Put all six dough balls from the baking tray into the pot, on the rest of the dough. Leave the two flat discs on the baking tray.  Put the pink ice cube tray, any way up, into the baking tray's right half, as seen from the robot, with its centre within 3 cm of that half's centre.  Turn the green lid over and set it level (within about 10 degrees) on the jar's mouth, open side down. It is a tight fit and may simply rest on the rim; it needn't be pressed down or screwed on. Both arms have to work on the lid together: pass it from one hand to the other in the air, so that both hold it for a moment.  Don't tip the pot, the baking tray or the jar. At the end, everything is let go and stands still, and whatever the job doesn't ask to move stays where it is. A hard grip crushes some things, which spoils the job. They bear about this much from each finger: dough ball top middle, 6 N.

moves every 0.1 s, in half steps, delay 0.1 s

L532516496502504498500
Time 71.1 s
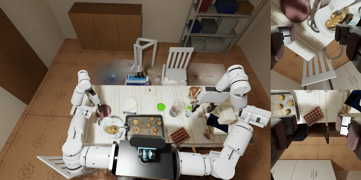C557 R625740359502600500600498492101e666694336 L414792386500600491568493427102e384750362

L562534492504506494500
L591550486506510494500e502528492
L611560483505512492500e498524492
L613560483506512494500
L617556483506512494500
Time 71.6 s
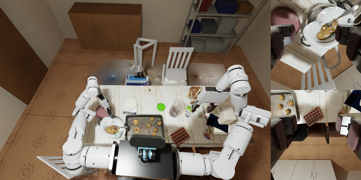C557 R625740359502600500600498492101e666694336 L442805384507600495561492421102e385749362

L613550483509514491500
L605544483512512493500e430296504
L605536487512510493500e519414517
L616524491511514491500
L631530480509516489500
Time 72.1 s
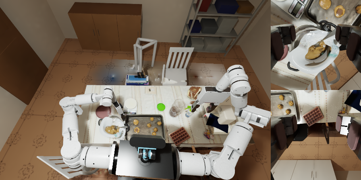C557 R625740359502600500600498492101e666694336 L475816381514599502549495413102e382730365

L631536478509516489500
L627552478507516488500
L621566476505514488500
L613580477505514490500e598644464
L609588477503512492500e597646446
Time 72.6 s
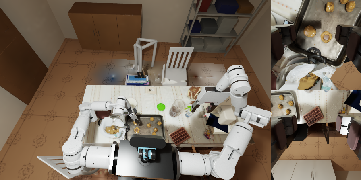C557 R625740359502600500600498492101e666694336 L510830378525596509535500406102e406755364

L605596473502512492500
L597598478503512492500
L575584481504508494500e558598426
L559570480500506494500e544576435
L529540486
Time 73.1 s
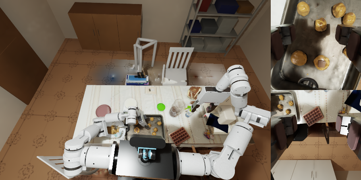C557 R625740359502600500600498492101e666694336 L534852374533594510525502403102e424782350

L502512494
L494502498
L494504498
L494504498
L494504500
L496502500
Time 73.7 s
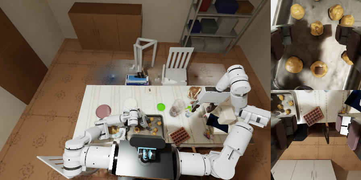C557 R625740359502600500600498492101e666694336 L535854373533594510525501403102e426785347

hold
hold
L508512498500500500468
L518522495500500500468
L518532497e530534460
L518538499e535542448
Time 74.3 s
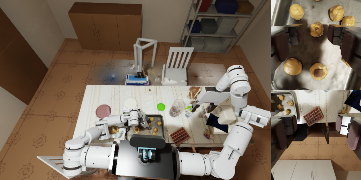C557 R625740359502600500600498492101e666694336 L537858374533594510525502403068e428787344

L520540493
L514542495
L510534501e520524465
L506524502e526526460
L508512496
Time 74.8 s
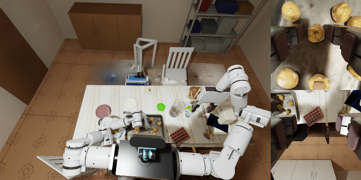C557 R625740359502600500600498492101e666694336 L541866374533594510525502403070e433794336

L502504498
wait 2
L500502500
L500504500
L500504500
L500504500e513512477
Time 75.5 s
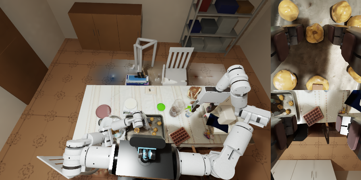C557 R625740359502600500600498492101e666694336 L541868374533594510525501403070e435795334

L500504500e516514473
L504506494
L502506498
L500504500
L500504500
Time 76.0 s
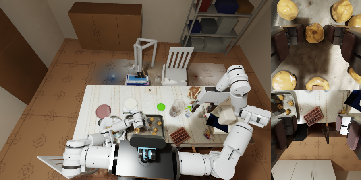C557 R625740359502600500600498492101e666694336 L541869374533594510525501403070e437797330

L500506500e507508486
L500506500e507508484
L502504498
L500504500
L500500500
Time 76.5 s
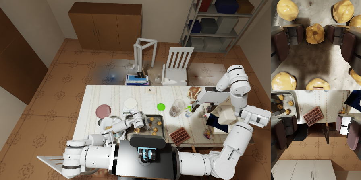C557 R625740359502600500600498492101e666694336 L541869374533594510525501403070e438798328

L500500500
hold
L500500500
L498498498
L498496498
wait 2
L502502500500500500468
L502506500500500500468
L502506500500500500505
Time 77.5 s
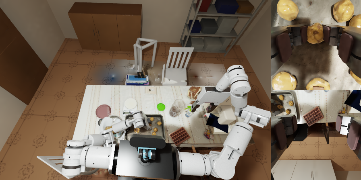C557 R625740359502600500600498492101e666694336 L541869374533594510525501403034e438798329

L500504500
L498472500
L494444498500500500505
L496432500
L498432500
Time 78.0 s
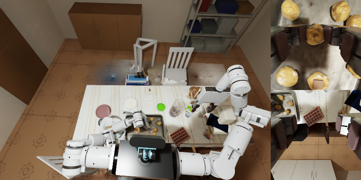C557 R625740359502600500600498492101e666694336 L539862374532594510525501403037e439797330

L500460500
L504490500
L502500500
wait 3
L476476499500508500500
L454452497498516502500
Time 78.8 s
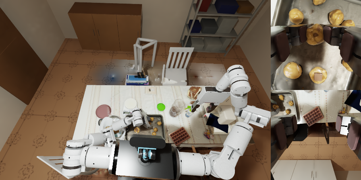C557 R625740359502600500600498492101e666694336 L538854372533594508522500402037e439793334

L430430498498522502500
L414414501498528502500
L402418502496528502500e440452568
L396424502496528502500e430450568
L384438507498530504500
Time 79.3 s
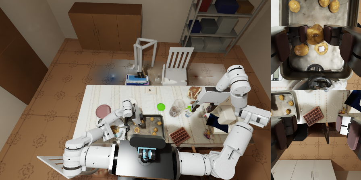C557 R625740359502600500600498492101e666694336 L517836371531595497499497400037e429787344

L384448503498530504500
L380462499498528504500
L378472500496528504500e419472525
L374484498496528504500e407470520
L370492500498528502500
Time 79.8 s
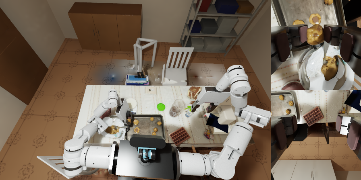C557 R625740359502600500600498492101e666694336 L484826369525596486470494405037e411778353

L370506498498528504500
L370516498498528504500
L380542497496530504500e430506476
L390564497494530504500e442514470
L417590493496516504500
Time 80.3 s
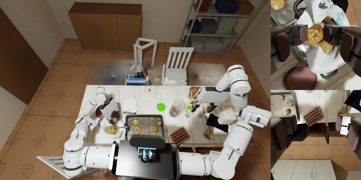C557 R625740359502600500600498492101e666694336 L451831369516596477442490419037e387776350

L440610496
L465610492
L484602493
L494568494
L498538494
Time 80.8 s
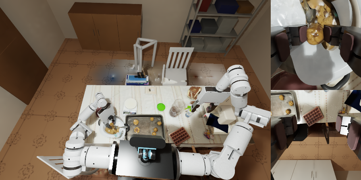C557 R625740359502600500600498492101e666694336 L440859367514596474440488421037e378784339

L498518500
L498504500
hold
hold
L500500500500500500525
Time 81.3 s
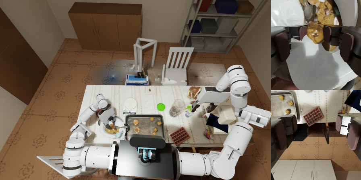C557 R625740359502600500600498492101e666694336 L440861368514596475439489421037e378785338

L500498500500500500525
L502464500500500500505
L506430500
L526400506
L543382507
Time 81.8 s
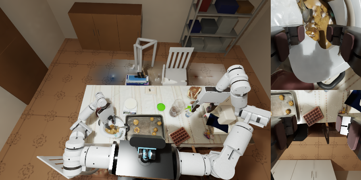C557 R625740359502600500600498492101e666694336 L440848367512596474440486421059e381782342

L575396511502492494506
L599414514503482488507
L617444513503478486506
L627470512501476486508
L629484510501478488506
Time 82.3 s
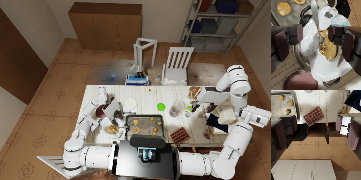C557 R625740359502600500600498492101e666694336 L468828371526594479454493412070e395777351

L631494510501480490507e556510505
L633500508501480488505e556512501
L629502508501480488507
L629510506501480490506
L631518506501480490507
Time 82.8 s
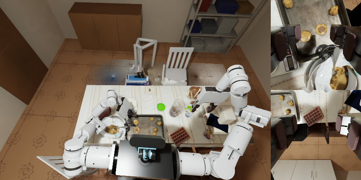C557 R625740359502600500600498492101e666694336 L500828374539591487471499404081e409781351

L628528504499480488506
L625536504499478488507
L621548505501478488506
L618556503501480488508e534534464
L612566501499480490506e530532462
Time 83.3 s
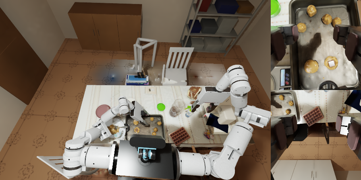C557 R625740359502600500600498492101e666694336 L538839378552585499494502400092e424790342

L608574503499480490508
L588564499500484492500
L568552496500488494506
L534530496500494496500
L508506498
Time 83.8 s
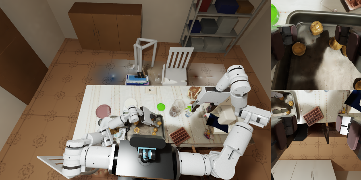C557 R625740359502600500600498492101e666694336 L559853379558581507508503400102e431797333

hold
hold
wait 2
L508512500500500500470
L516522501500500500470
L518526501
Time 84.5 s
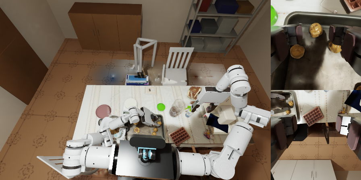C557 R625740359502600500600498492101e666694336 L560855379558581507508502400070e433797332

L520526499
L524534501
L528538502
L526536500
L522534501
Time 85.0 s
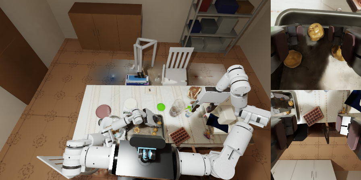C557 R625740359502600500600498492101e666694336 L566863380558581507508502400070e436797331

L516526501
L512518501
L508510500500500500472
L502506500500500500472
L500504500500500500505
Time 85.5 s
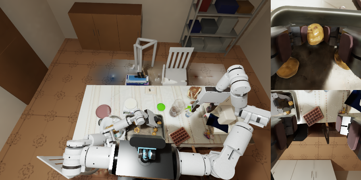C557 R625740359502600500600498492101e666694336 L570868380558581507508502400039e438797330

L500502500
L496474498
L490444497
L490434499
L488434501
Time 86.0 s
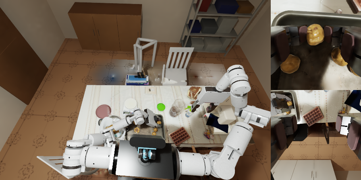C557 R625740359502600500600498492101e666694336 L568860379558582507508503400040e438796331

L494462500
L500490502
hold
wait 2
L474476496502512502500
L445454489504526502500
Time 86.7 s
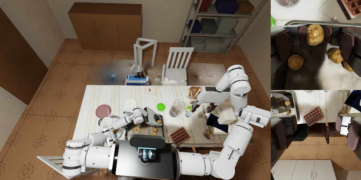C557 R625740359502600500600498492101e666694336 L565854376557582503503502400040e436793335

L419432491508540502500
L397420490510548503500
L389420493510550501500
L385426489510552501500e428436565
L379440489510552503500e429436556
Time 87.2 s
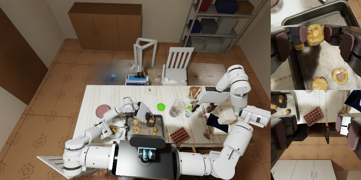C557 R625740359502600500600498492101e666694336 L541837372554583487463509408040e423784348

L375448488512552503500
L373460484510550503500
L371470484510550503500
L369484484510550503500
L367492482510550503500
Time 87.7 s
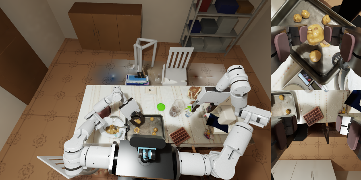C557 R625740359502600500600498492101e666694336 L503826366538587469419516444040e405770358

L366496478508550503500
L368500478508550503500
L368506478510550503500
L368510478510552503500
L375532480510558503500
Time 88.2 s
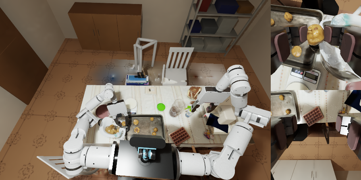C557 R625740359502600500600498492101e666694336 L466826360518591463402517492040e390767357

L382554479510564503500
L409588480506536504500
L431612486502506502500
L457616487
L481612491
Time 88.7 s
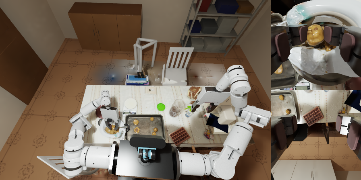C557 R625740359502600500600498492101e666694336 L444850357506594466403514522040e379773350

L494576492
L496540492
L498516498
hold
hold
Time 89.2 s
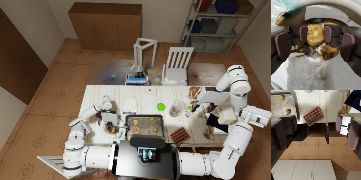C557 R625740359502600500600498492101e666694336 L444861356506593465404515522040e377778345

hold
hold
hold
hold
hold
L502498500500500500522
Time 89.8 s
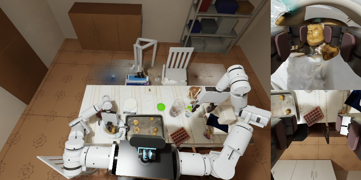C557 R625740359502600500600498492101e666694336 L444861356506593465404515522040e377778345

L500498500500500500522
R482530501e519498485 L498490506500482504510
R464560502e523508485 L497482512499464510507
R454588503498502498500 L484446537499452514508
R438610504 L474410560501442516510
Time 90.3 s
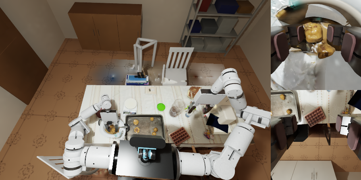C557 R617751360502600500600498491101e668698335 L442855359508593465400507498072e376775346

R434616504496500500500 L472398572503440514509
R434616504e493548516 L472396572501442514511
R432616502496500500500e489546517 L472400570501438516510e494430536
R436616502 L474402568501434518511
R434616502496500500500 L474406564501434518510
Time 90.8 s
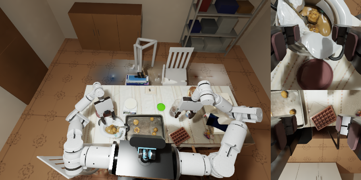C557 R601779362502600498600498490101e665710340 L435831375511595471416494445087e374762353

R432616500 L476408564501434518512
R432616500496500500500e467552520 L481424551501446514507
R438614502496500500500e457570523 L487440541501460510506
R430618498 L493468520500480506500
R432618498496500500500 L500492504
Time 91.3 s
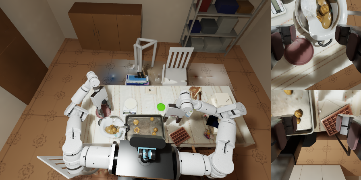C557 R580814364501600496600499490101e654728347 L429811390511597478457485411101e375748359

R430616498
R430616498496500500500e445554511
R432616498494500500500e444552507 Le510512501
R434616500 Le512514501
R442596498
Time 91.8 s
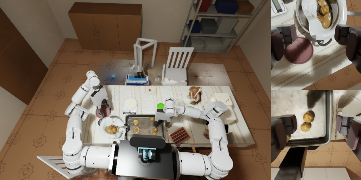C557 R561845366500600494599499489101e641743350 L429811389511597477456484412101e376748360

R456576495
R478540497
R494508496
hold
hold
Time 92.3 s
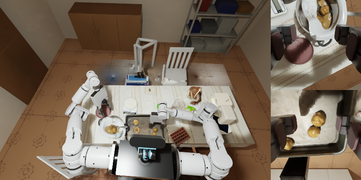C557 R555855365500600493599499490101e633751349 L429811389511597477456484412101e377748360

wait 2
R504512494498500500469
R509522485498500500469
R507532488
R503540490
R502540492
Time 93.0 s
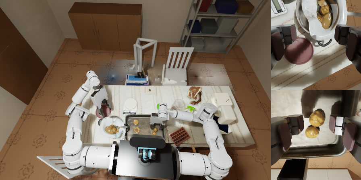C557 R556861363500600492600499490070e634754348 L429811389511597477456484412101e377749360

R502540494
R500532496
R500524496
R502514498
R500504498
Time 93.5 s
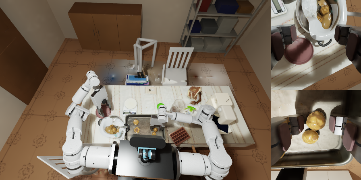C557 R557868362500600492599499490071e635757347 L429811389511597477456484412101e377749360

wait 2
R502502500
R502504500
R500504500
hold
R500504500
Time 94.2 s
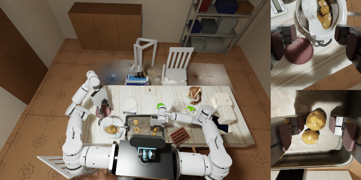C557 R557869362500600492599499490071e635758347 L429811389511597477456484412101e377749360

R500504500
R500504500
R500506500
R500506500
R500504498
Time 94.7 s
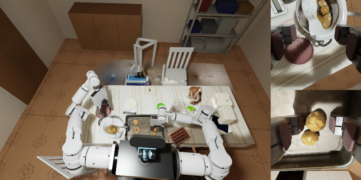C557 R557870362500600492599499490071e634758347 L429811389511597477456484412101e377749360

R500504498
R500504500
R500504500
R500504500
R500500500
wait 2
R500498500
R502496500
hold
R500502500500500500471
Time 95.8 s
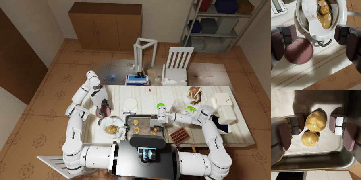C557 R557871362500600492599499490070e634759346 L429811389511597477456484412101e377749360

R498506498500500500471
R500504498500500500505
R500502500
R500472500
R500442500
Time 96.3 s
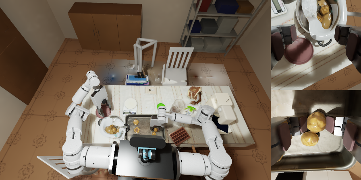C557 R557870361501600491599498490042e634757347 L429811389511597477456484412101e377749360

R498432506
R498432506
R498462504
R498492504
hold
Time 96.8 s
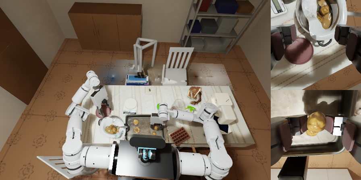C557 R556857363500600492599499490042e634751349 L429811389511597477456484412101e377749360

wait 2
R476476503496512504500
R452454507495522510500
R423434513493532514500
R407420516489540517500
R395422517489542519500
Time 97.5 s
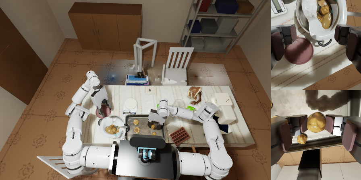C557 R544847363490599487595506470042e632750350 L429811389511597477456484412101e377749360

R391430517489544519500
R385442515487542519500
R381452517487542519500
R377464516489544519500
R375472514489542517500
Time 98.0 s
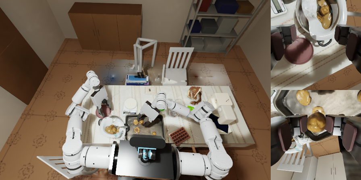C557 R510829369465593487568516428042e620750351 L429811389511597477456484412101e377749360

R374484512487540517500
R373494514487540519500
R373500514489540517500
R372502512489538517500
R372514508489538517500
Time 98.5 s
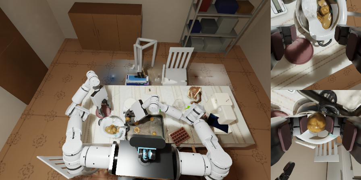C557 R475827375445584495531515406042e607759347 L429811389511597477456484412101e377749360

R376528508487542517500
R390556505489538517500
R404582504491532515500
R444598495494516506500e470540466
R475600490e483522479
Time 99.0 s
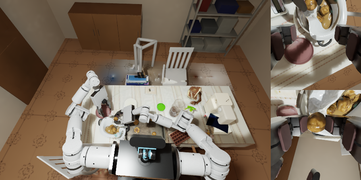C557 R447843377435575507499508400042e595772338 L429811389511597477456484412101e377749360

R494568498
R500538498
R498516498
hold
hold
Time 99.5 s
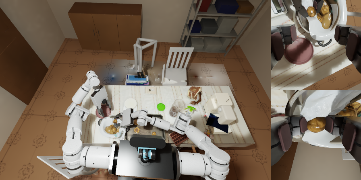C557 R448853378435576508499509400042e593775335 L429811389511597477456484412101e377749360

hold
R500498500500500500520
R500496500500500500520
R504464500500500500505
R508430500
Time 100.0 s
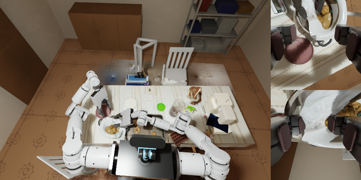C557 R449852377436577507499508400060e596774337 L429811389511597477456484412101e377749360

R532402496
R558386490500498500500e563460542
R593412488498492500506e595468538
R617438487498488502505 Le508510500
R629468486498490502500 L531512490500500498500e520526501
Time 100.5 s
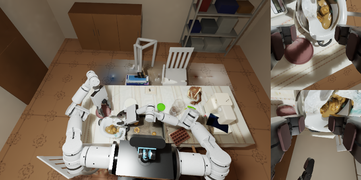C557 R466827373435576502505507400065e613767343 L429811389511597477456484412101e379750360

R635488484498490500506 L565524480502500494500
R637498481498492500507 L590534472502500494500
R637500483498492502500 L610540465500500494500
R639504481498492500500 L618540461502500492500
R639504481498492500505 L618538463502500492500
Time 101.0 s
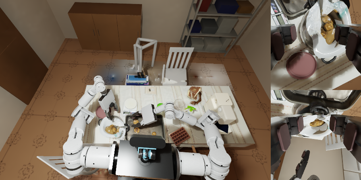C557 R502825366434575494515505401072e646765339 L454820382518596479457488411101e388760360

R637502479498492500508 L618534463502500492500
R639502481496492500500e626436456 L620530461502500492500
R639504481496492500500e623414452 L622526460502502492500
R643506487498494498505 L624522460502500492500
R639512481498492500508 L622520460502500492500
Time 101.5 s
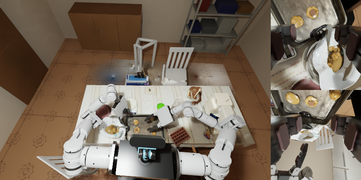C557 R539826359434574485525503403082e676754326 L487827372525595481457493410101e404770358

R635518480498492500500 L620522461501500490500
R635530480496494500500e562464438 L620532461501500490500
R631538480496492500500e553466443 L616542461502500492500
R629548480496492498508 L612552463502500492500
R623552478496492500507 L610556463502500492500
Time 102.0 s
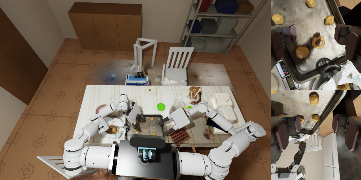C557 R574834353436573477535501406091e691747311 L520837362534593483456499410101e420778353

R619562479496492500505 L606562463500498494500
R615570479496492500500 L606568463500498494500
R613572479496492500500 L584558471
R611572479496494500500 L565546476500500496500e546530461
R589560482496494500506 L535522488e528524468
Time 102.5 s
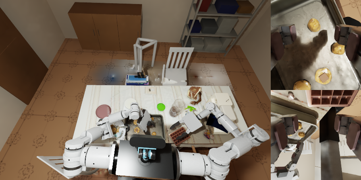C557 R603851346438572470543499410096e695748304 L543852354538591483457502410101e432785346

R569548486496496500506 L507504492
R536524494
R506506498
hold
hold
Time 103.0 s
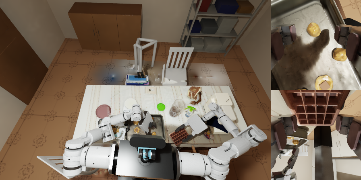C557 R616860344439572467545497411101e694751304 L546854352539591483457501410101e435787342

hold
L506512500500500500471
L514526499500500500471
L516534495
L518538493
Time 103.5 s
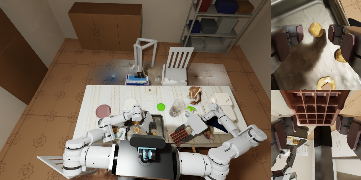C557 R616860344439572467545497411101e694751304 L548858353539590484458502409068e436788341

L517540491e518518473
L515540491e520520471
L515532489
L510524493
L504512496
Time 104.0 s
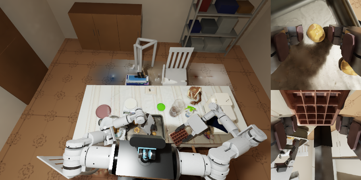C557 R616860344439572467545497411101e694751304 L552867352539590484458502409069e439791337

hold
hold
hold
L502502500
L500504500
L500504500
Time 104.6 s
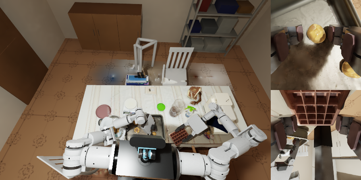C557 R616860344439572467545497411101e694751304 L553868351539590483458502409070e439792336

L500504500
L500506500e507508486
L500506500e509508485
L502504498
L500504500
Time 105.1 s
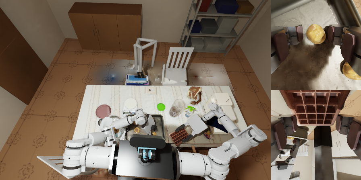C557 R616860344439572467545497411101e694751304 L553869351539591483457502410070e440793334

L500504500
L500500500
L500500500
hold
L500498500
L498498500
hold
L500502500500500500472
L500504500500500500472
L500504500500500500507
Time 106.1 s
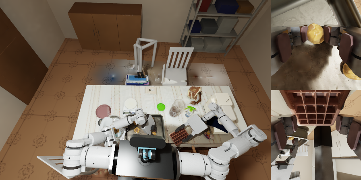C557 R616860344439572467545497411101e694751304 L553869351539590483457502410040e440793334

hold
L498474502
L494444502
L492434506
L494432506
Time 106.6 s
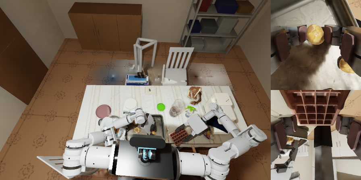C557 R616860344439572467545497411101e694751304 L551862352538591484457502410041e440791336

L498462504
L502490502
hold
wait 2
L472476502498492506500
L444454503497484512500
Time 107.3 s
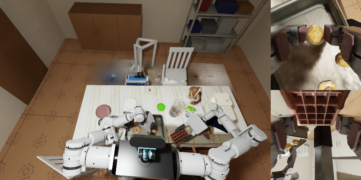C557 R616860344439572467545497411101e694751304 L547855351537592484460500408041e441788339

L420432507495478516500
L402416510493472518500e484468539
L394420511495470518500e477464544
L385430515495470522500
L378440512493470522500
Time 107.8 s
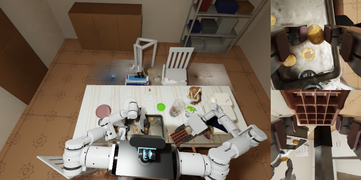C557 R616860344439572467545497411101e694751304 L520835353523596486487489402041e437783346

L378448512493470520500e464470534
L374464512493470520500e446472537
L365476516495470522500
L365486512495470522500
L366496510493470520500e414478529
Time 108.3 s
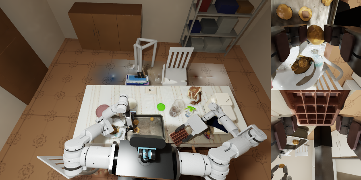C557 R616860344439572467545497411101e694751304 L488827356508598484516483403041e426776353

L366500510493472520500e361444549
L355500517497472522500
L353514517497468522500e323390529
L351528517495464524500
L371560514495472522500e438538464
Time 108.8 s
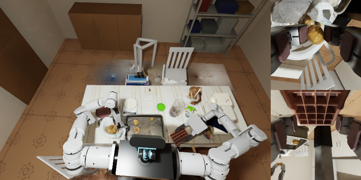C557 R616860344439572467545497411101e694751304 L447829358492597477550484415041e389760360

L400590506495478516500e463576450
L443606493495488508500
L472610496
L488576495
L496540494e508544475
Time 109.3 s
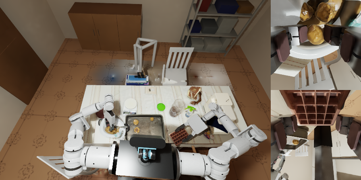C557 R616860344439572467545497411101e694751304 L434854359487595473559485421041e379770352

L500518498e511532483
L506506494
hold
hold
L500498500500500500522
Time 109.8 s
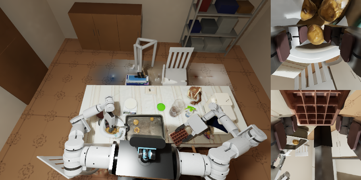C557 R616860344439572467545497411101e694751304 L433856360487596473560486421041e380774349

L498498500500500500522
R466490498508490498500 L498488508501518490511
R432480496514480493500 L499476516501536482508e484498493
R395470494523468489500 L491434545503542480509e485470511
R371468492529460486500 L490398569503546476511
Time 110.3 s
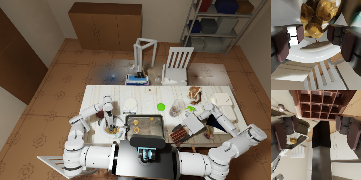C557 R605857343445576466554501416101e692750308 L434851362491596475541481411070e378772350

R361468491533452484500 L489386581502554474512
R361472491537448482500 L489388579502560472514
R363480490541444481500 L489392577504560470512
R367488490541442481500e362302661 L488394573504560468513
R377498492541442477500 L492414559502550474509
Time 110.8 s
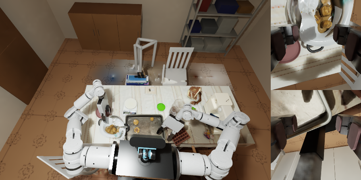C557 R563850341475594478589513456101e665740335 L430820383507597478473481406097e374753357

R382508499543444475500 L493434547501538480507
R363514488537448482500e262460567 L497464524501520490500
R359518483533452484500e261488531 L500490506
R385518487525462486500
R405516486517472489500 Le512512501
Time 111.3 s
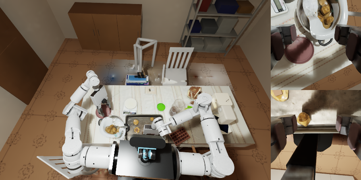C557 R530854340497600505600503501101e615720355 L429811390511597478456485411101e374745360

R451508493510486493500 Le512512501
R486502493e484514497
Re506514502
hold
hold
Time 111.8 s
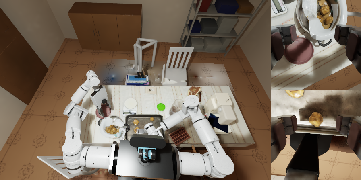C557 R524855340500600510600500507101e600722354 L429811389511597477456484412101e375746360

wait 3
R498514498500500500469
R498528498500500500469
R500540500
R500548502e506558498
R500546502e508564498
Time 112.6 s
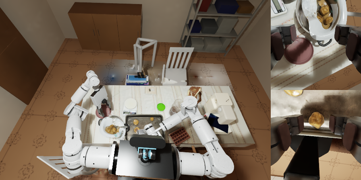C557 R523863340499599510600500508070e599727353 L429811389511597477456484412101e375746360

R500542496
R500532498
R500524502
R502514500500500500473e510536495
R502506500500500500473e514538495
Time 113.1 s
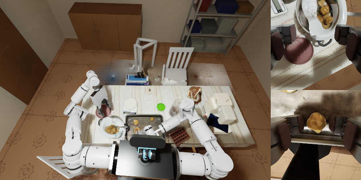C557 R524870341500599510600500508047e600736353 L429811389511597477456484412101e375747360

R498506496
R498504498
R500472498
R502442498e512490503
R498432500e512488503
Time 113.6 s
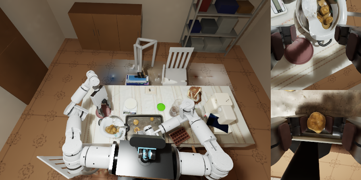C557 R524865340500600510600499507042e601739353 L429811389511597477456484412101e375747360

R498434498
R498462500
R498490502
hold
hold
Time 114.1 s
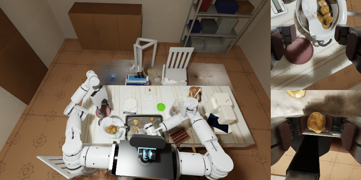C557 R523856340499600510600500507042e602735353 L429811389511597477456484412101e375747360

hold
R479476511504496506500
R457452521509490509500
R434428532513486515500
R416414539515484519500
R407420546517482521500
R401430548517482521500e490488499
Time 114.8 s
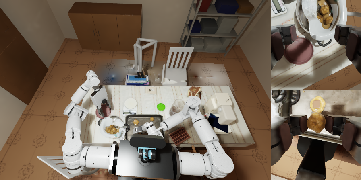C557 R508841348485597519598511519042e601729354 L429811389511597477456484412101e375747360

R395444551517484519500e484502497
R389454549517482519500
R389468551517482519500
R387478553517484521500
R385492553515484519500
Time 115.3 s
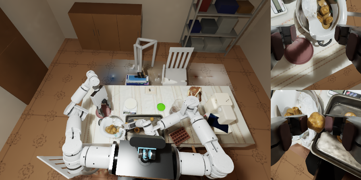C557 R474826364460586532588526541042e596731352 L429811389511597477456484412101e375747360

R385504553513484517500
R387520553515484519500e477566485
R391532553517482519500e481584479
R406566542513486515500
R420592537511490513500
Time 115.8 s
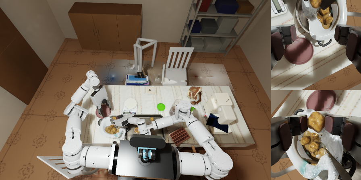C557 R446831378442573536575532558042e591744349 L429811389511597477456484412101e375747360

R453604519504494506500
R484608505
R494572500e490558471
R498542496e497540480
R498518498
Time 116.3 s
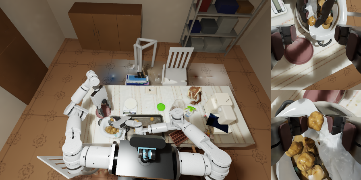C557 R437855381438570535572533561042e586762341 L429811389511597477456484412101e375747360

hold
hold
hold
R500498500500500500520
R500498500500500500520
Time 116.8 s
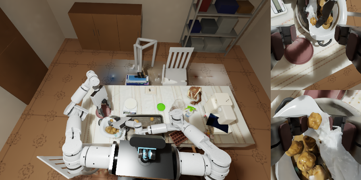C557 R437855381438570535572533561057e587762341 L429811389511597477456484412101e375747360

R510464501
R522430503
R563422508489510491507
R607428515479520481507
R622446521479520483506e548444531
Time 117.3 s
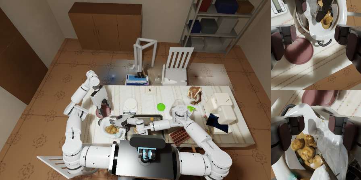C557 R451841382446577533579532553067e593752347 L429811389511597477456484412101e375747360

R630470522481520483506e558468524
R635488520479520483506
R635490520479520483506
R638498522477522481506
R636502522477522481506
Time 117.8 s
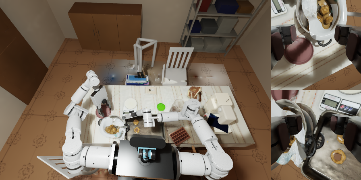C557 R487838385466591523592526530081e606741353 L429811389511597477456484412101e375747360

R633510520479522481507
R633516520477522481506
R633526520477522481507
R631534520477522481506
R627546518477522481507e514514499
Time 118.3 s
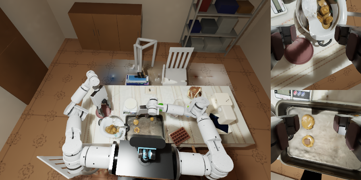C557 R521843390485599509599514508092e614736354 L429811389511597477456484412101e375747360

R625552518477522481505e502520498
R601548510481518485500
R577540507485514487500
R540522506492508493505
R506504502
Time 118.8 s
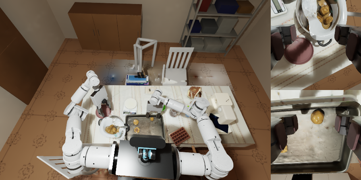C557 R550855394501600493599499489100e615739354 L429811389511597477456484412101e375747360

hold
hold
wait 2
R496518496500500500469
R492536495500500500469
R494548492
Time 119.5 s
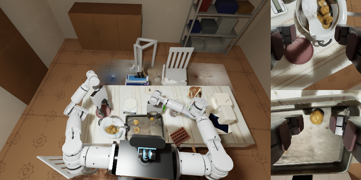C557 R548858393500600492599499490069e614741354 L429811389511597477456484412101e375747360

R498558492
R500548492
R502534494
R500518498
hold
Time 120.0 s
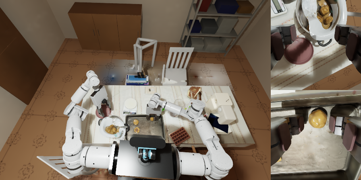C557 R548869392500600492599499489071e612746352 L429811389511597477456484412101e375747360

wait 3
R502502500
R500504500
R500504500
hold
R500502500
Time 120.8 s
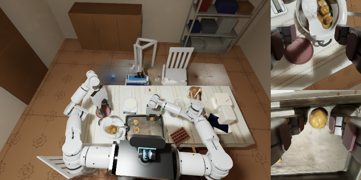C557 R547870392500600492599499489071e612747352 L429811389511597477456484412101e375747360

R500504500
R502506500
R500504500
R500504500
R500504500
R500504500
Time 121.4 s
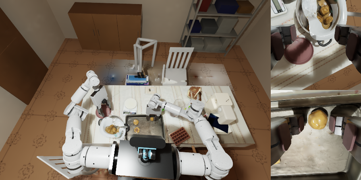C557 R548871392500600492599499489071e612747352 L429811389511597477456484412101e375747360

R500504500
R500500500
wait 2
R500498500
R500496498
hold
R500502502500500500469
R500506504500500500469
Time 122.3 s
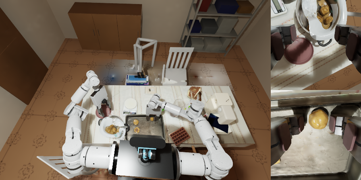C557 R547871392500600492599499490043e612747352 L429811389511597477456484412101e375747360

R500504502
R500502500
R500472500
R500442502
R500432506
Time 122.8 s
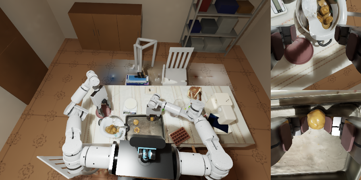C557 R548868392501600492599499490039e612746352 L429811389511597477456484412101e375747360

R500432506
R500462504
R500490502
hold
hold
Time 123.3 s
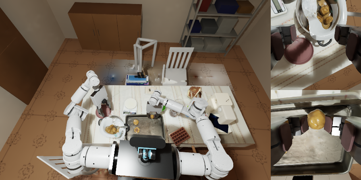C557 R547857393500600493599499490039e613740354 L429811389511597477456484412101e375747360

hold
R472480496496512506500
R441460492491524513500
R413446489487534519500
R393434485485542523500
R383438483486544525500
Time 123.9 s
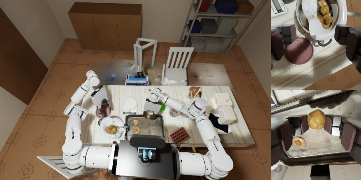C557 R533849390487598486595508468039e612739354 L429811389511597477456484412101e375747360

R381444483486544525500
R378454479484544525500
R377464480484544527500
R374474478484544525500
R374482476484544525500
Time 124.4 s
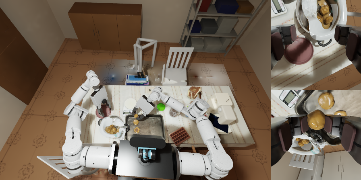C557 R496835385454587485563521425039e612745352 L429811389511597477456484412101e375747360

R372492476486544525500
R372500474485542523500
R372502470485540523500
R370502470486540525500
R370510468485538523500e453582453
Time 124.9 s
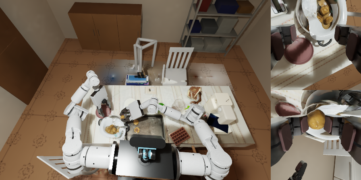C557 R463833381433574498525520405039e610761346 L429811389511597477456484412101e375747360

R370516466485536521500
R372530466484544525500
R380548467482550529500
R420578467487526517500
R454598473494504504500
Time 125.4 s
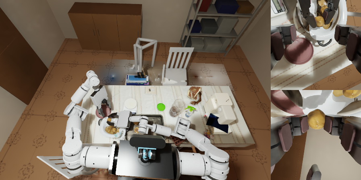C557 R428844373420557518482505402039e595786327 L429811389511597477456484412101e375747360

R480566493
R498540496
R500514498
hold
hold
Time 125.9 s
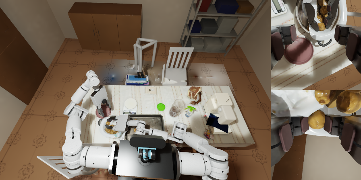C557 R427854374420557519481505402039e591790321 L429811389511597477456484412101e375747360

hold
R498500500500500500522
R500498500500500500522
R504462500500500500505
R510430499
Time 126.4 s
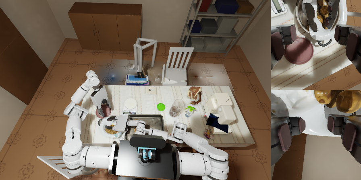C557 R428853372421558518481505402058e594788323 L429811389511597477456484412101e375747360

R538404494502494500500
R567394486502488498500
R599420486502478498500e609446577
R619446481502468496500
R638474489504470494500
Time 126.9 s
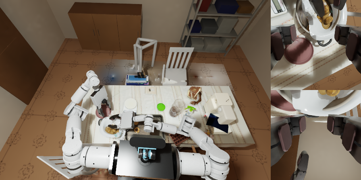C557 R447830366419559504499505400059e612779334 L429811389511597477456484412101e375747360

R637486487504472496500
R637498483502472496505
R635500484500472496505e594468502
R635498482500474496500e582472495
R633498480500474496500
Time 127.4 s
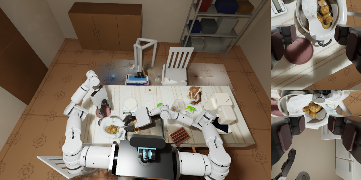C557 R483829359423562482527506404063e640767341 L429811389511597477456484412101e375747360

R635500480502472496500
R633498480502472496500
R631500480500474496500
R631498480500474496500
R631498478502472494505
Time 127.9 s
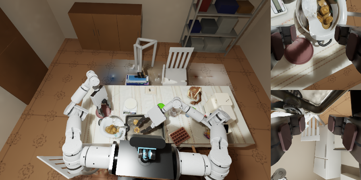C557 R520828350434565462554505416063e655759339 L429811389511597477456484412101e375747360

R631498478502472496505
R629504476500472496500
R629510476500472496500
R629516474502470496500
R627522474502472496500
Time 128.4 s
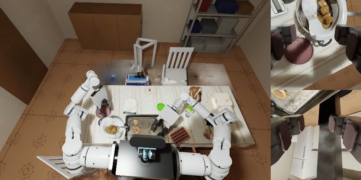C557 R556830343450568446576504436068e661754338 L429811389511597477456484412101e375747360

R623530474500472496505
R625538474500470494505
R621546474502470494500
R617554475502472496500
R615560473500472496500
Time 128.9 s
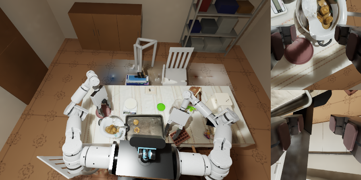C557 R587840337469570436591502458072e663753337 L429811389511597477456484412101e375747360

R612562471500472494500
R613562473500472494500
R613564473500470496500
R593552476500476496505
R573540479500482496505
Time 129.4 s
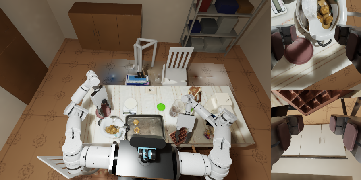C557 R621858329492572431599497486075e663757336 L429811389511597477456484412101e375747360

R537520490500490498500
R508504498
hold
hold
hold
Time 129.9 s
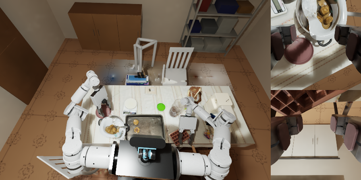C557 R626861327496571430600496491076e665757334 L429811389511597477456484412101e375747360

R493496510500516500500
R485490519500534500500
R484488529500548500500
R482490535500558500500
R482494533500562500500
R486498531500562500500
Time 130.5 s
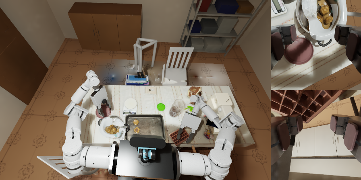C557 R619859335465571440584496447076e675755326 L429811389511597477456484412101e375747360

R486504531500562500500
R486510531500560500500
R491512523500548500500
R493512516500538500500
R497506508500520500500
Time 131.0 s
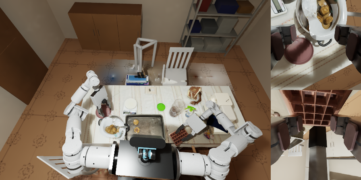C557 R614861344439571465548497412076e691752309 L429811389511597477456484412101e375747360

R504502498
hold
hold
R498512502
R496526504
R496526502
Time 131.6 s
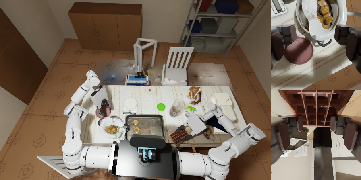C557 R614863344439571466546497411076e692752306 L429811389511597477456484412101e375747360

R498522498
R500514498
R500508498
R500506500500502500474
R500504500500502500474
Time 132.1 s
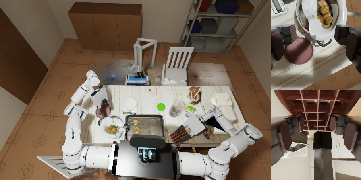C557 R614867345438571467546498411063e691754307 L429811389511597477456484412101e375747360

hold
R500502500500500500505
R500490500500500500506
R500478500500500500506
R502468500500500500506
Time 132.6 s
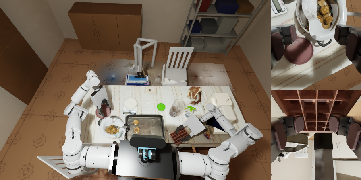C557 R614866344438571467546498411054e692753306 L429811389511597477456484412101e375747360

R502460502500500500506
R502464502500500498506
R500472502500500500506
R500486500500500500506
R502498500500502500506
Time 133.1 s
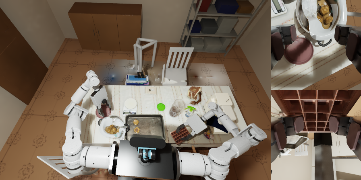C557 R614858344439571466546497411054e694750305 L429811389511597477456484412101e375747360

R500500500500500500506
R500502500500500500506
R498500502500500500506
R500500500500500500506
R500500500500500500506
R500500500500500500507
R500500500500500500507
R474486508500508500507
R447470517500516500507
R419466525500518500507
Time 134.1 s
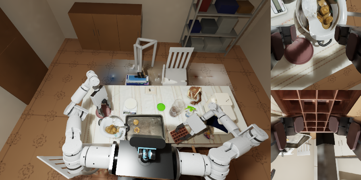C557 R608854346436571470539497408053e694749304 L429811389511597477456484412101e375747360

R398468532502520500507
R388476533502518500507
R386486531500516500507
R384492533500516502507
R382496531500514502505
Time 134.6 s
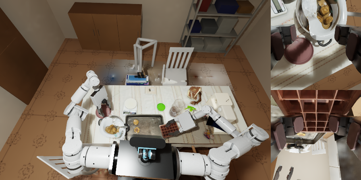C557 R578849357432571483521497402053e693749306 L429811389511597477456484412101e375747360

R384504531500514500505
R382508531500514500507
R386526529500518500505
R390542529502522500500e462526534
R429560510500512502500e468526526
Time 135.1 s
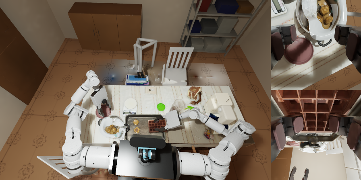C557 R548855368430572497501497400052e685756315 L429811389511597477456484412101e375747360

R468572498
R488556501
R496534496
R500500500
R500500500
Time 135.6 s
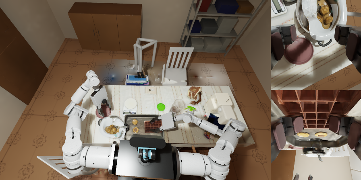C557 R544864367430571496502496400051e680761318 L429811389511597477456484412101e375747360

R502512504
R500506498
hold
hold
R498500498
R496500498
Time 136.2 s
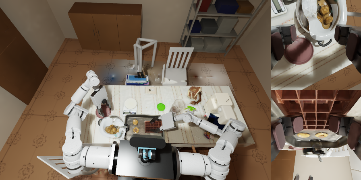C557 R544865369430571498501498400051e680761318 L429811389511597477456484412101e375747360

R496500498
R496500496
R496500496
R494500498
R494500498e502486508
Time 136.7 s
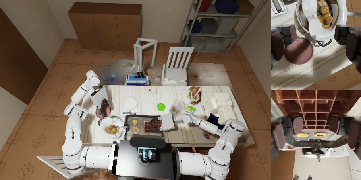C557 R543865368430571497501498400051e679761318 L429811389511597477456484412101e375747360

R496500496e502484508
R498502498
R496502498
R496502498
R496500498
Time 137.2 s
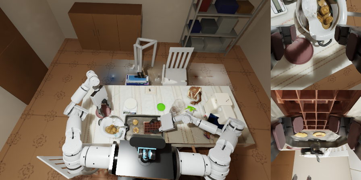C557 R542865367430571497502497400051e679760319 L429811389511597477456484412101e375747360

R496502498
R496502498e500488506
R498504498e502486508
R500504500
R498504500
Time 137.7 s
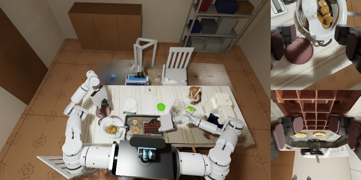C557 R541866366430571497502497400052e679759320 L429811389511597477456484412101e375747360

R498504500
hold
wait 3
R500500500502500500529
R500498500502500500529
R500498498500500500511
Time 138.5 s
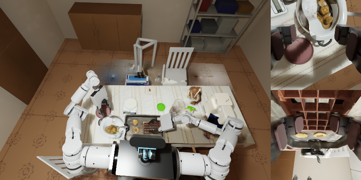C557 R541866367430571498501498400072e679758321 L429811389511597477456484412101e375747360

R500498500
R507464510
R511434519
R520438539513478485500e481440551
R527452552522456469500e441430590
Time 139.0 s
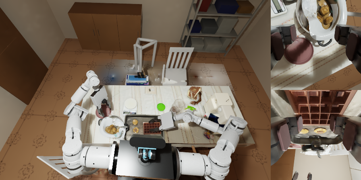C557 R544858369434575494509500400078e676752326 L429811389511597477456484412101e375747360

R531460572526448464500
R533470582528446464500
R538480590526446464500
R540488594526446464500
R538496590526448464482
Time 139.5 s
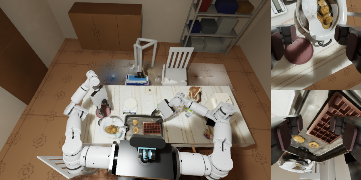C557 R556852391469594489559511420078e651738346 L429811389511597477456484412101e375747360

R539502584526446462482
R539506582526446462495
R537510580526446462495
R546520593515470479493
R555530607504494496495
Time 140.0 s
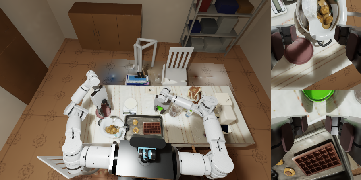C557 R568854415501600504590500457047e626731354 L429811389511597477456484412101e375747360

R554532593502502500496
R538528570
R518516535
R500504506
hold
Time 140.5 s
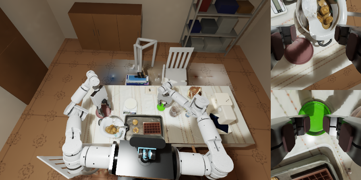C557 R579859431502600505590500456041e614734355 L429811389511597477456484412101e375747360

hold
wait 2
R496518500
R492536500
R494536498
R498532498
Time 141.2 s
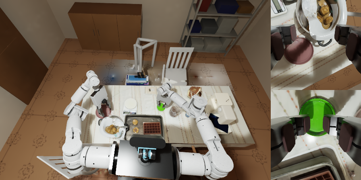C557 R577864431502600505590500456041e612736354 L429811389511597477456484412101e375747360

R500528498
R500524498
R500512500500500500535
R500500500500500500535
R500496500500500500514
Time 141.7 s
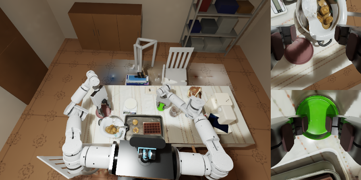C557 R577869430502600505590500456060e609739354 L429811389511597477456484412101e375747360

R500498500500500500509e494504498
R500480500500500500509e504496502
R498460500500500500509
R500448500500500500509
R500436502500500500509
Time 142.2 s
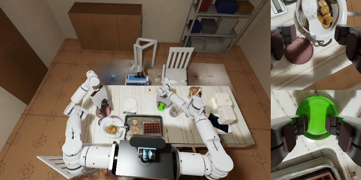C557 R577864430502600504590500456060e611737354 L429811389511597477456484412101e375747360

R502460504500500500509
R500490504502500500509
R500500500500500500509
R502500500500500500509
R500500500500500500509
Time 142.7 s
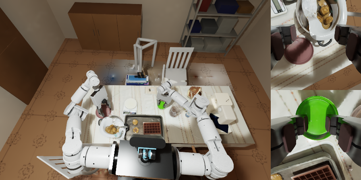C557 R577857431502600505590500456060e614733355 L429811389511597477456484412101e375747360

R500500500500500500509
R500500502500500500509
R500500500500500500509
R496480492500500500509 L534498506499494488500
R493458486500500500509 L571498510501488476500
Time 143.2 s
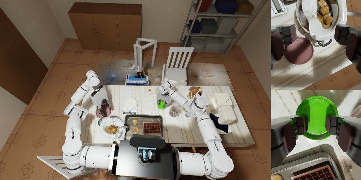C557 R576856429502600504590500456060e615732355 L431811390515596478457486411101e375749359

R491436481500500500509 L603498512500484470500
R486422475500498500509 L623498514500484466500
R484420475502500500509 L629498514500484462500
R484420473502500500509 L629498514500482462500
R484418473500498500509 L629498512500480462500
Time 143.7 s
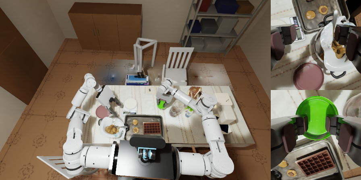C557 R572836422502600504590500456060e623723355 L464810395549586483470499405101e377762354

R484418473500500500509 L631498512500480460500e525596454
R482420471502500500509 L631500512501480456500e530610438
R482422469502498500509 L631500510501478452500
R482422469500500500509 L629502508499476448500
R480420469500500500509 L631502506499474446500
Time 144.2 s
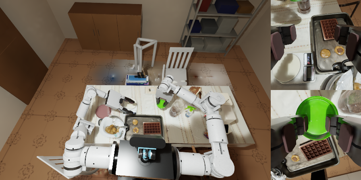C557 R568817414502600504590500456060e626713354 L498808398580559496490508401101e385786339

R480434475502500500509 L630504504497474448500
R485448479502500500509 L632504504497476450500
R493474488500498500509 L633504506499480454500
R498494500500500500509e500506502 L633502508497482458500
R500500500500500500509 L607502509496484464500e595526424
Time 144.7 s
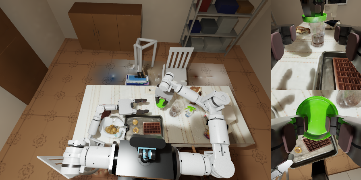C557 R565804408503600505590500456060e626705353 L537806404597512520519507402101e408811307

R498500498500500502509 L579502507498486470500
R500500502500500500509 L540502502499494484500
R500500500500500500509 L510502497e500502496
R498500500500500500509
R500500502500500500509
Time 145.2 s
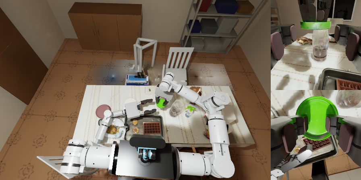C557 R565804408502600505590500456060e626706353 L547808405597500525525503403101e421813299

R502500500500500500509
R500500500500500500509
R500500500500500500509
R500500500500500500509 L526494502
R500500500500500500509 L553490507
R500500500500500500509 L555488507
R500500500500500500509 L547494507e488496525
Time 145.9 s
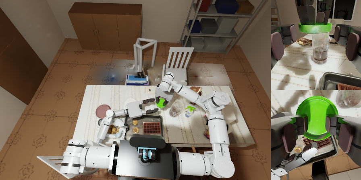C557 R565804408502600505590500456060e626706353 L554806405597500525525503403101e423813300

R500500500500500500509 L533498508e470498526
R500500500500500500509 L518504503
R500500500500500500509 L508502502500500502476
R500500500500500500509 L502500500500500500476
R500500500500500500508 L502500498500500500494
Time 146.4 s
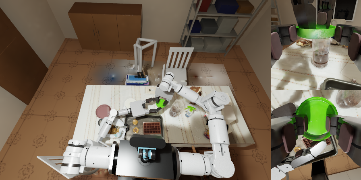C557 R564804408502600505590500457063e626706353 L560806407597500525525503403080e422812304

R500500500500500500507 L502500500500500500506
R500500500500500500507 L500500500500500500505
R500500500500500500507 L500500500500500500505
R500500500500500500507 L500500498500500500505
R500500500500500500507 L500502500500500500505
R500500500500500500507 L500500500500500500505
R500500500500500500507 L500500500500500500505
R500498500500500500484 L500500500500500500505
R500498500500500500484 L500500500500500500505
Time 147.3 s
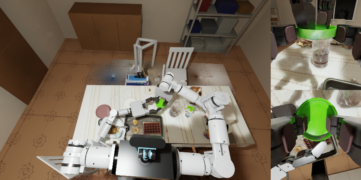C557 R564804408502600505590500457062e625706353 L560806407597500526526503403080e421812305

R500486500500500500493 L500500500500500500505
R500474500 L500500500500500500505e469500512
R498446500500500500518 L500500500500500500505e463498514
R498422500500500500518 L498504498500500502505
R520412495500500502524 L506494502474500494505
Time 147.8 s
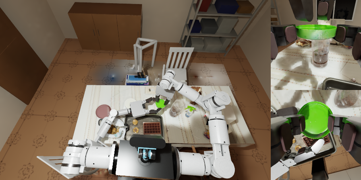C557 R565793408503600504590500456071e627701352 L560806407597501525525503403080e419812306

R541408487500500502520 L514490501447500485505
R575418481500500500517 L518488503425498481505
R598428472498500500510 L522484503406500476505e491496515
R616456469 L526482500406500474505e489496521
R622480466 L524486503406500476505
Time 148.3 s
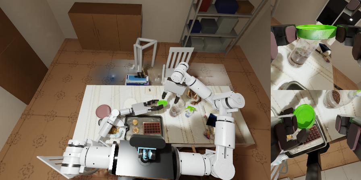C557 R586774401502600503590500456101e640692345 L565802407597500525518430430080e422811307

R628490464 L530484502404500476505
R628494464498500502500 L536480502404500476505
R628496462e601520450 L538480502406500474505e507494516
R628494462e595522446 L538480504406498474505e499494520
R614494467 L538488502406500476505
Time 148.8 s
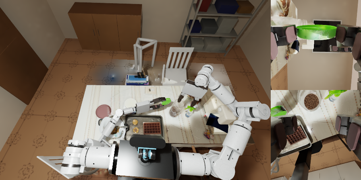C557 R620772391501600502590500456101e667694334 L574798409597500525495402519080e429809309

R604496469 L538488502406500476505
R557496482 L550486503404500474505e527488514
R514500497 L560488504406500474505e527486520
L564496502406500476506
L564498504404500474506
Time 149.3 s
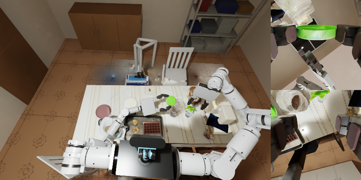C557 R634773386501600501590500456101e678696326 L586797410597500525478453586080e438807311

L570506506435500482506e530478526
L575516511465500490506e499478554
L564524506486500497506
L549526507500498502506
L526510504500500500506e490488533
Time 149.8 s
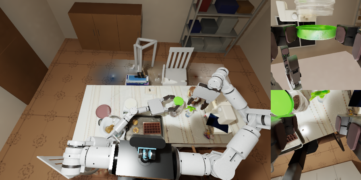C557 R634773386501600501590500456101e678696326 L605802412597501526474497597079e447800317

L508498502500500498506e487496521
L495506508502498500506
L492508506500498502506
L494508506500498502506
L494508504500498502506
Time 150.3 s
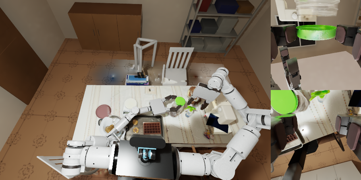C557 R634773386501600501590500456101e678696326 L607801411597499525475497597079e447799320

L496504504500498500506
L498502502502500500506
L498502502498500500506
L500500502500500500506
L500500500500500500506
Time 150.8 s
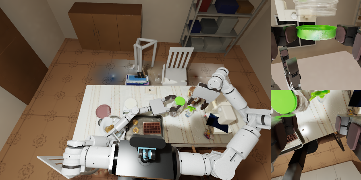C557 R634773386501600501590500456101e678696326 L607801411597499525475497597079e446799321

L500500500500500500506
L500500500500500500506
L500500500500500500506
L500500500500500500506
L504514498500500500506
L510528493498500500506
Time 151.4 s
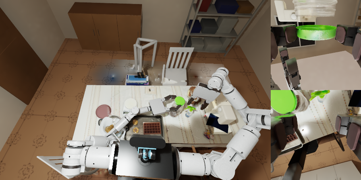C557 R634773386501600501590500456101e678696326 L607802411597499525475496597079e446799321

L506524498498500500506e485496519
L502514500500500500506e476496528
L500516500500500502506
L500514498500500500506
L500506500500500500506
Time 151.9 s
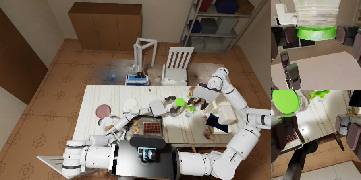C557 R634773386501600501590500456101e678696326 L608807410597500525475496597079e444798324

L500502502498500500506e487496515
L500500500500500500506e487496515
L500502500502500500506
L500500500500500500506
L500502500498500500506
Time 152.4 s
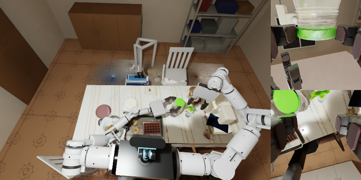C557 R634773386501600501590500456101e678696326 L608807411597499525475498597079e443798325

L500500498500500500506
L500500500500500500506
L500502498500500500506
L500498502500500500506
L500498500500500500506
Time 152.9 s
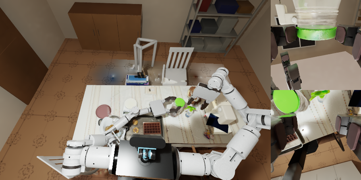C557 R634773386501600501590500456101e678696326 L608807411597499525475497597079e443798325

L500494500500500500506
L500490500500500500506
L500494502500500500506
L502500502500500500506e482488527
L502504502500500500506e482488529
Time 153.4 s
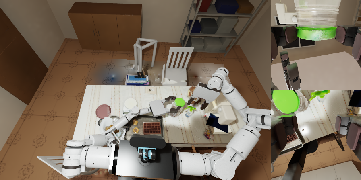C557 R634773386501600501590500456101e678696326 L609805411597499526474499597079e442797326

L498514500502502502506
L500506500500500500506
L500500502500498500506
L500500500500500500506
L500500500500500500506
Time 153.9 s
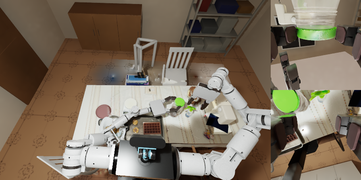C557 R634773386501600501590500456101e678696326 L608807411597499525475498597079e440796329

L500498500500500500506
L500500498500502500506
L500500502500500500506
L500500502500500500506
L500500498500500500506
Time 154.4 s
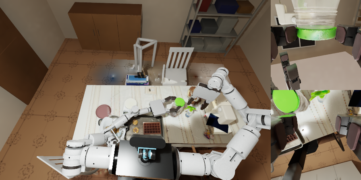C557 R634773386501600501590500456101e678696326 L608807411597500525475498597079e440796329

L500500500500500500506
L500502500502500500506
L500498502500500500506
L500500500500500500506e494498506
L500502498500500500506
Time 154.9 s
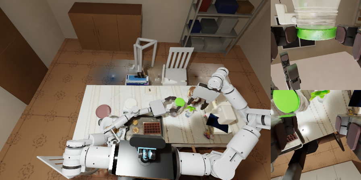C557 R634773386501600501590500456101e678696326 L608807411597499525475497597079e440796329

L500502500500500500506
L500498502500500500506
L500500500500500500506
L500504498500500500506
L500504500500500500506
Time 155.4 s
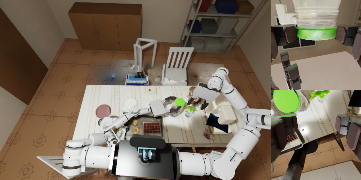C557 R634773386501600501590500456101e678696326 L608807411597499525475497597079e440796330

L500502500500500500506
L500500500500500500506e493496510
L500500500500500500506e491496511
L500500500500500500506
L500500500500500500506
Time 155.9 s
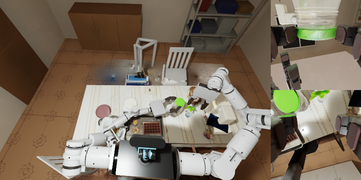C557 R634773386501600501590500456101e678696326 L608807411597499525475497597079e439796331

L500500500500500500506
L500500500500500500532
L500500500500500500532
L500500500500500500508
hold
hold
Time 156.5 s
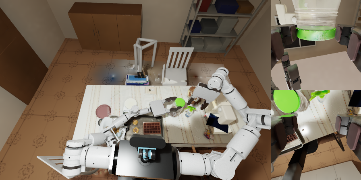C557 R634773386501600501590500456101e678696326 L608807411597499525475498597101e439796331

hold
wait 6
L500504500
L498508500
L498510500
L498512500e495496508
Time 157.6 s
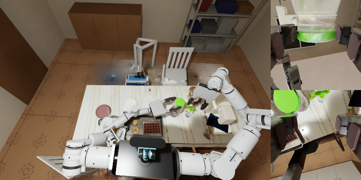C557 R634773386501600501590500456101e678696326 L608809411597500525475496597101e439796331

L496512498e489496511
L492512498
L490510499
L488508497
L492506498
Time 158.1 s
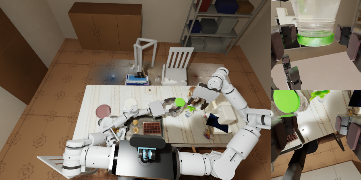C557 R634773386501600501590500456101e678696326 L606812411597500525475497597101e438796331

hold
hold
hold
L488500497
L478500493
L459502489
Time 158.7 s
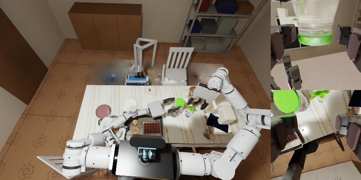C557 R634773386501600501590500456101e678696326 L603812410597500525475497597101e432797331

L445502485
L429496482e403508512
L416486477e387500517
L416486477
L421482479
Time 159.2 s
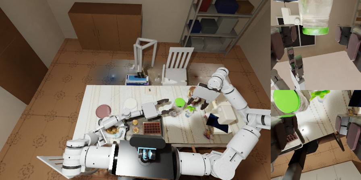C557 R634773386501600501590500456101e678696326 L584809405597499525475498597101e412799332

L455490489
L488500499
hold
hold
hold
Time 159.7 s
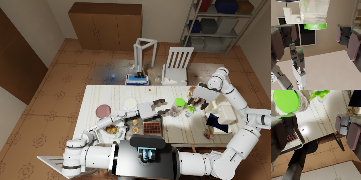C557 R634773386501600501590500456101e678696326 L578807404597500525475497597101e402798334

hold
hold
hold
hold
hold
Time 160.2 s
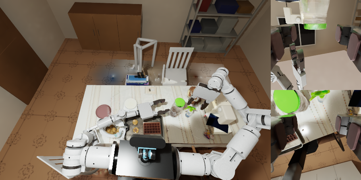C557 R634773386501600501590500456101e678696326 L578807404597500525475497597101e402798334

hold
hold
hold
hold
hold
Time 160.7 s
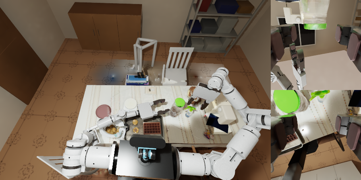C557 R634773386501600501590500456101e678696326 L578807404597500525475497597101e402798334

done
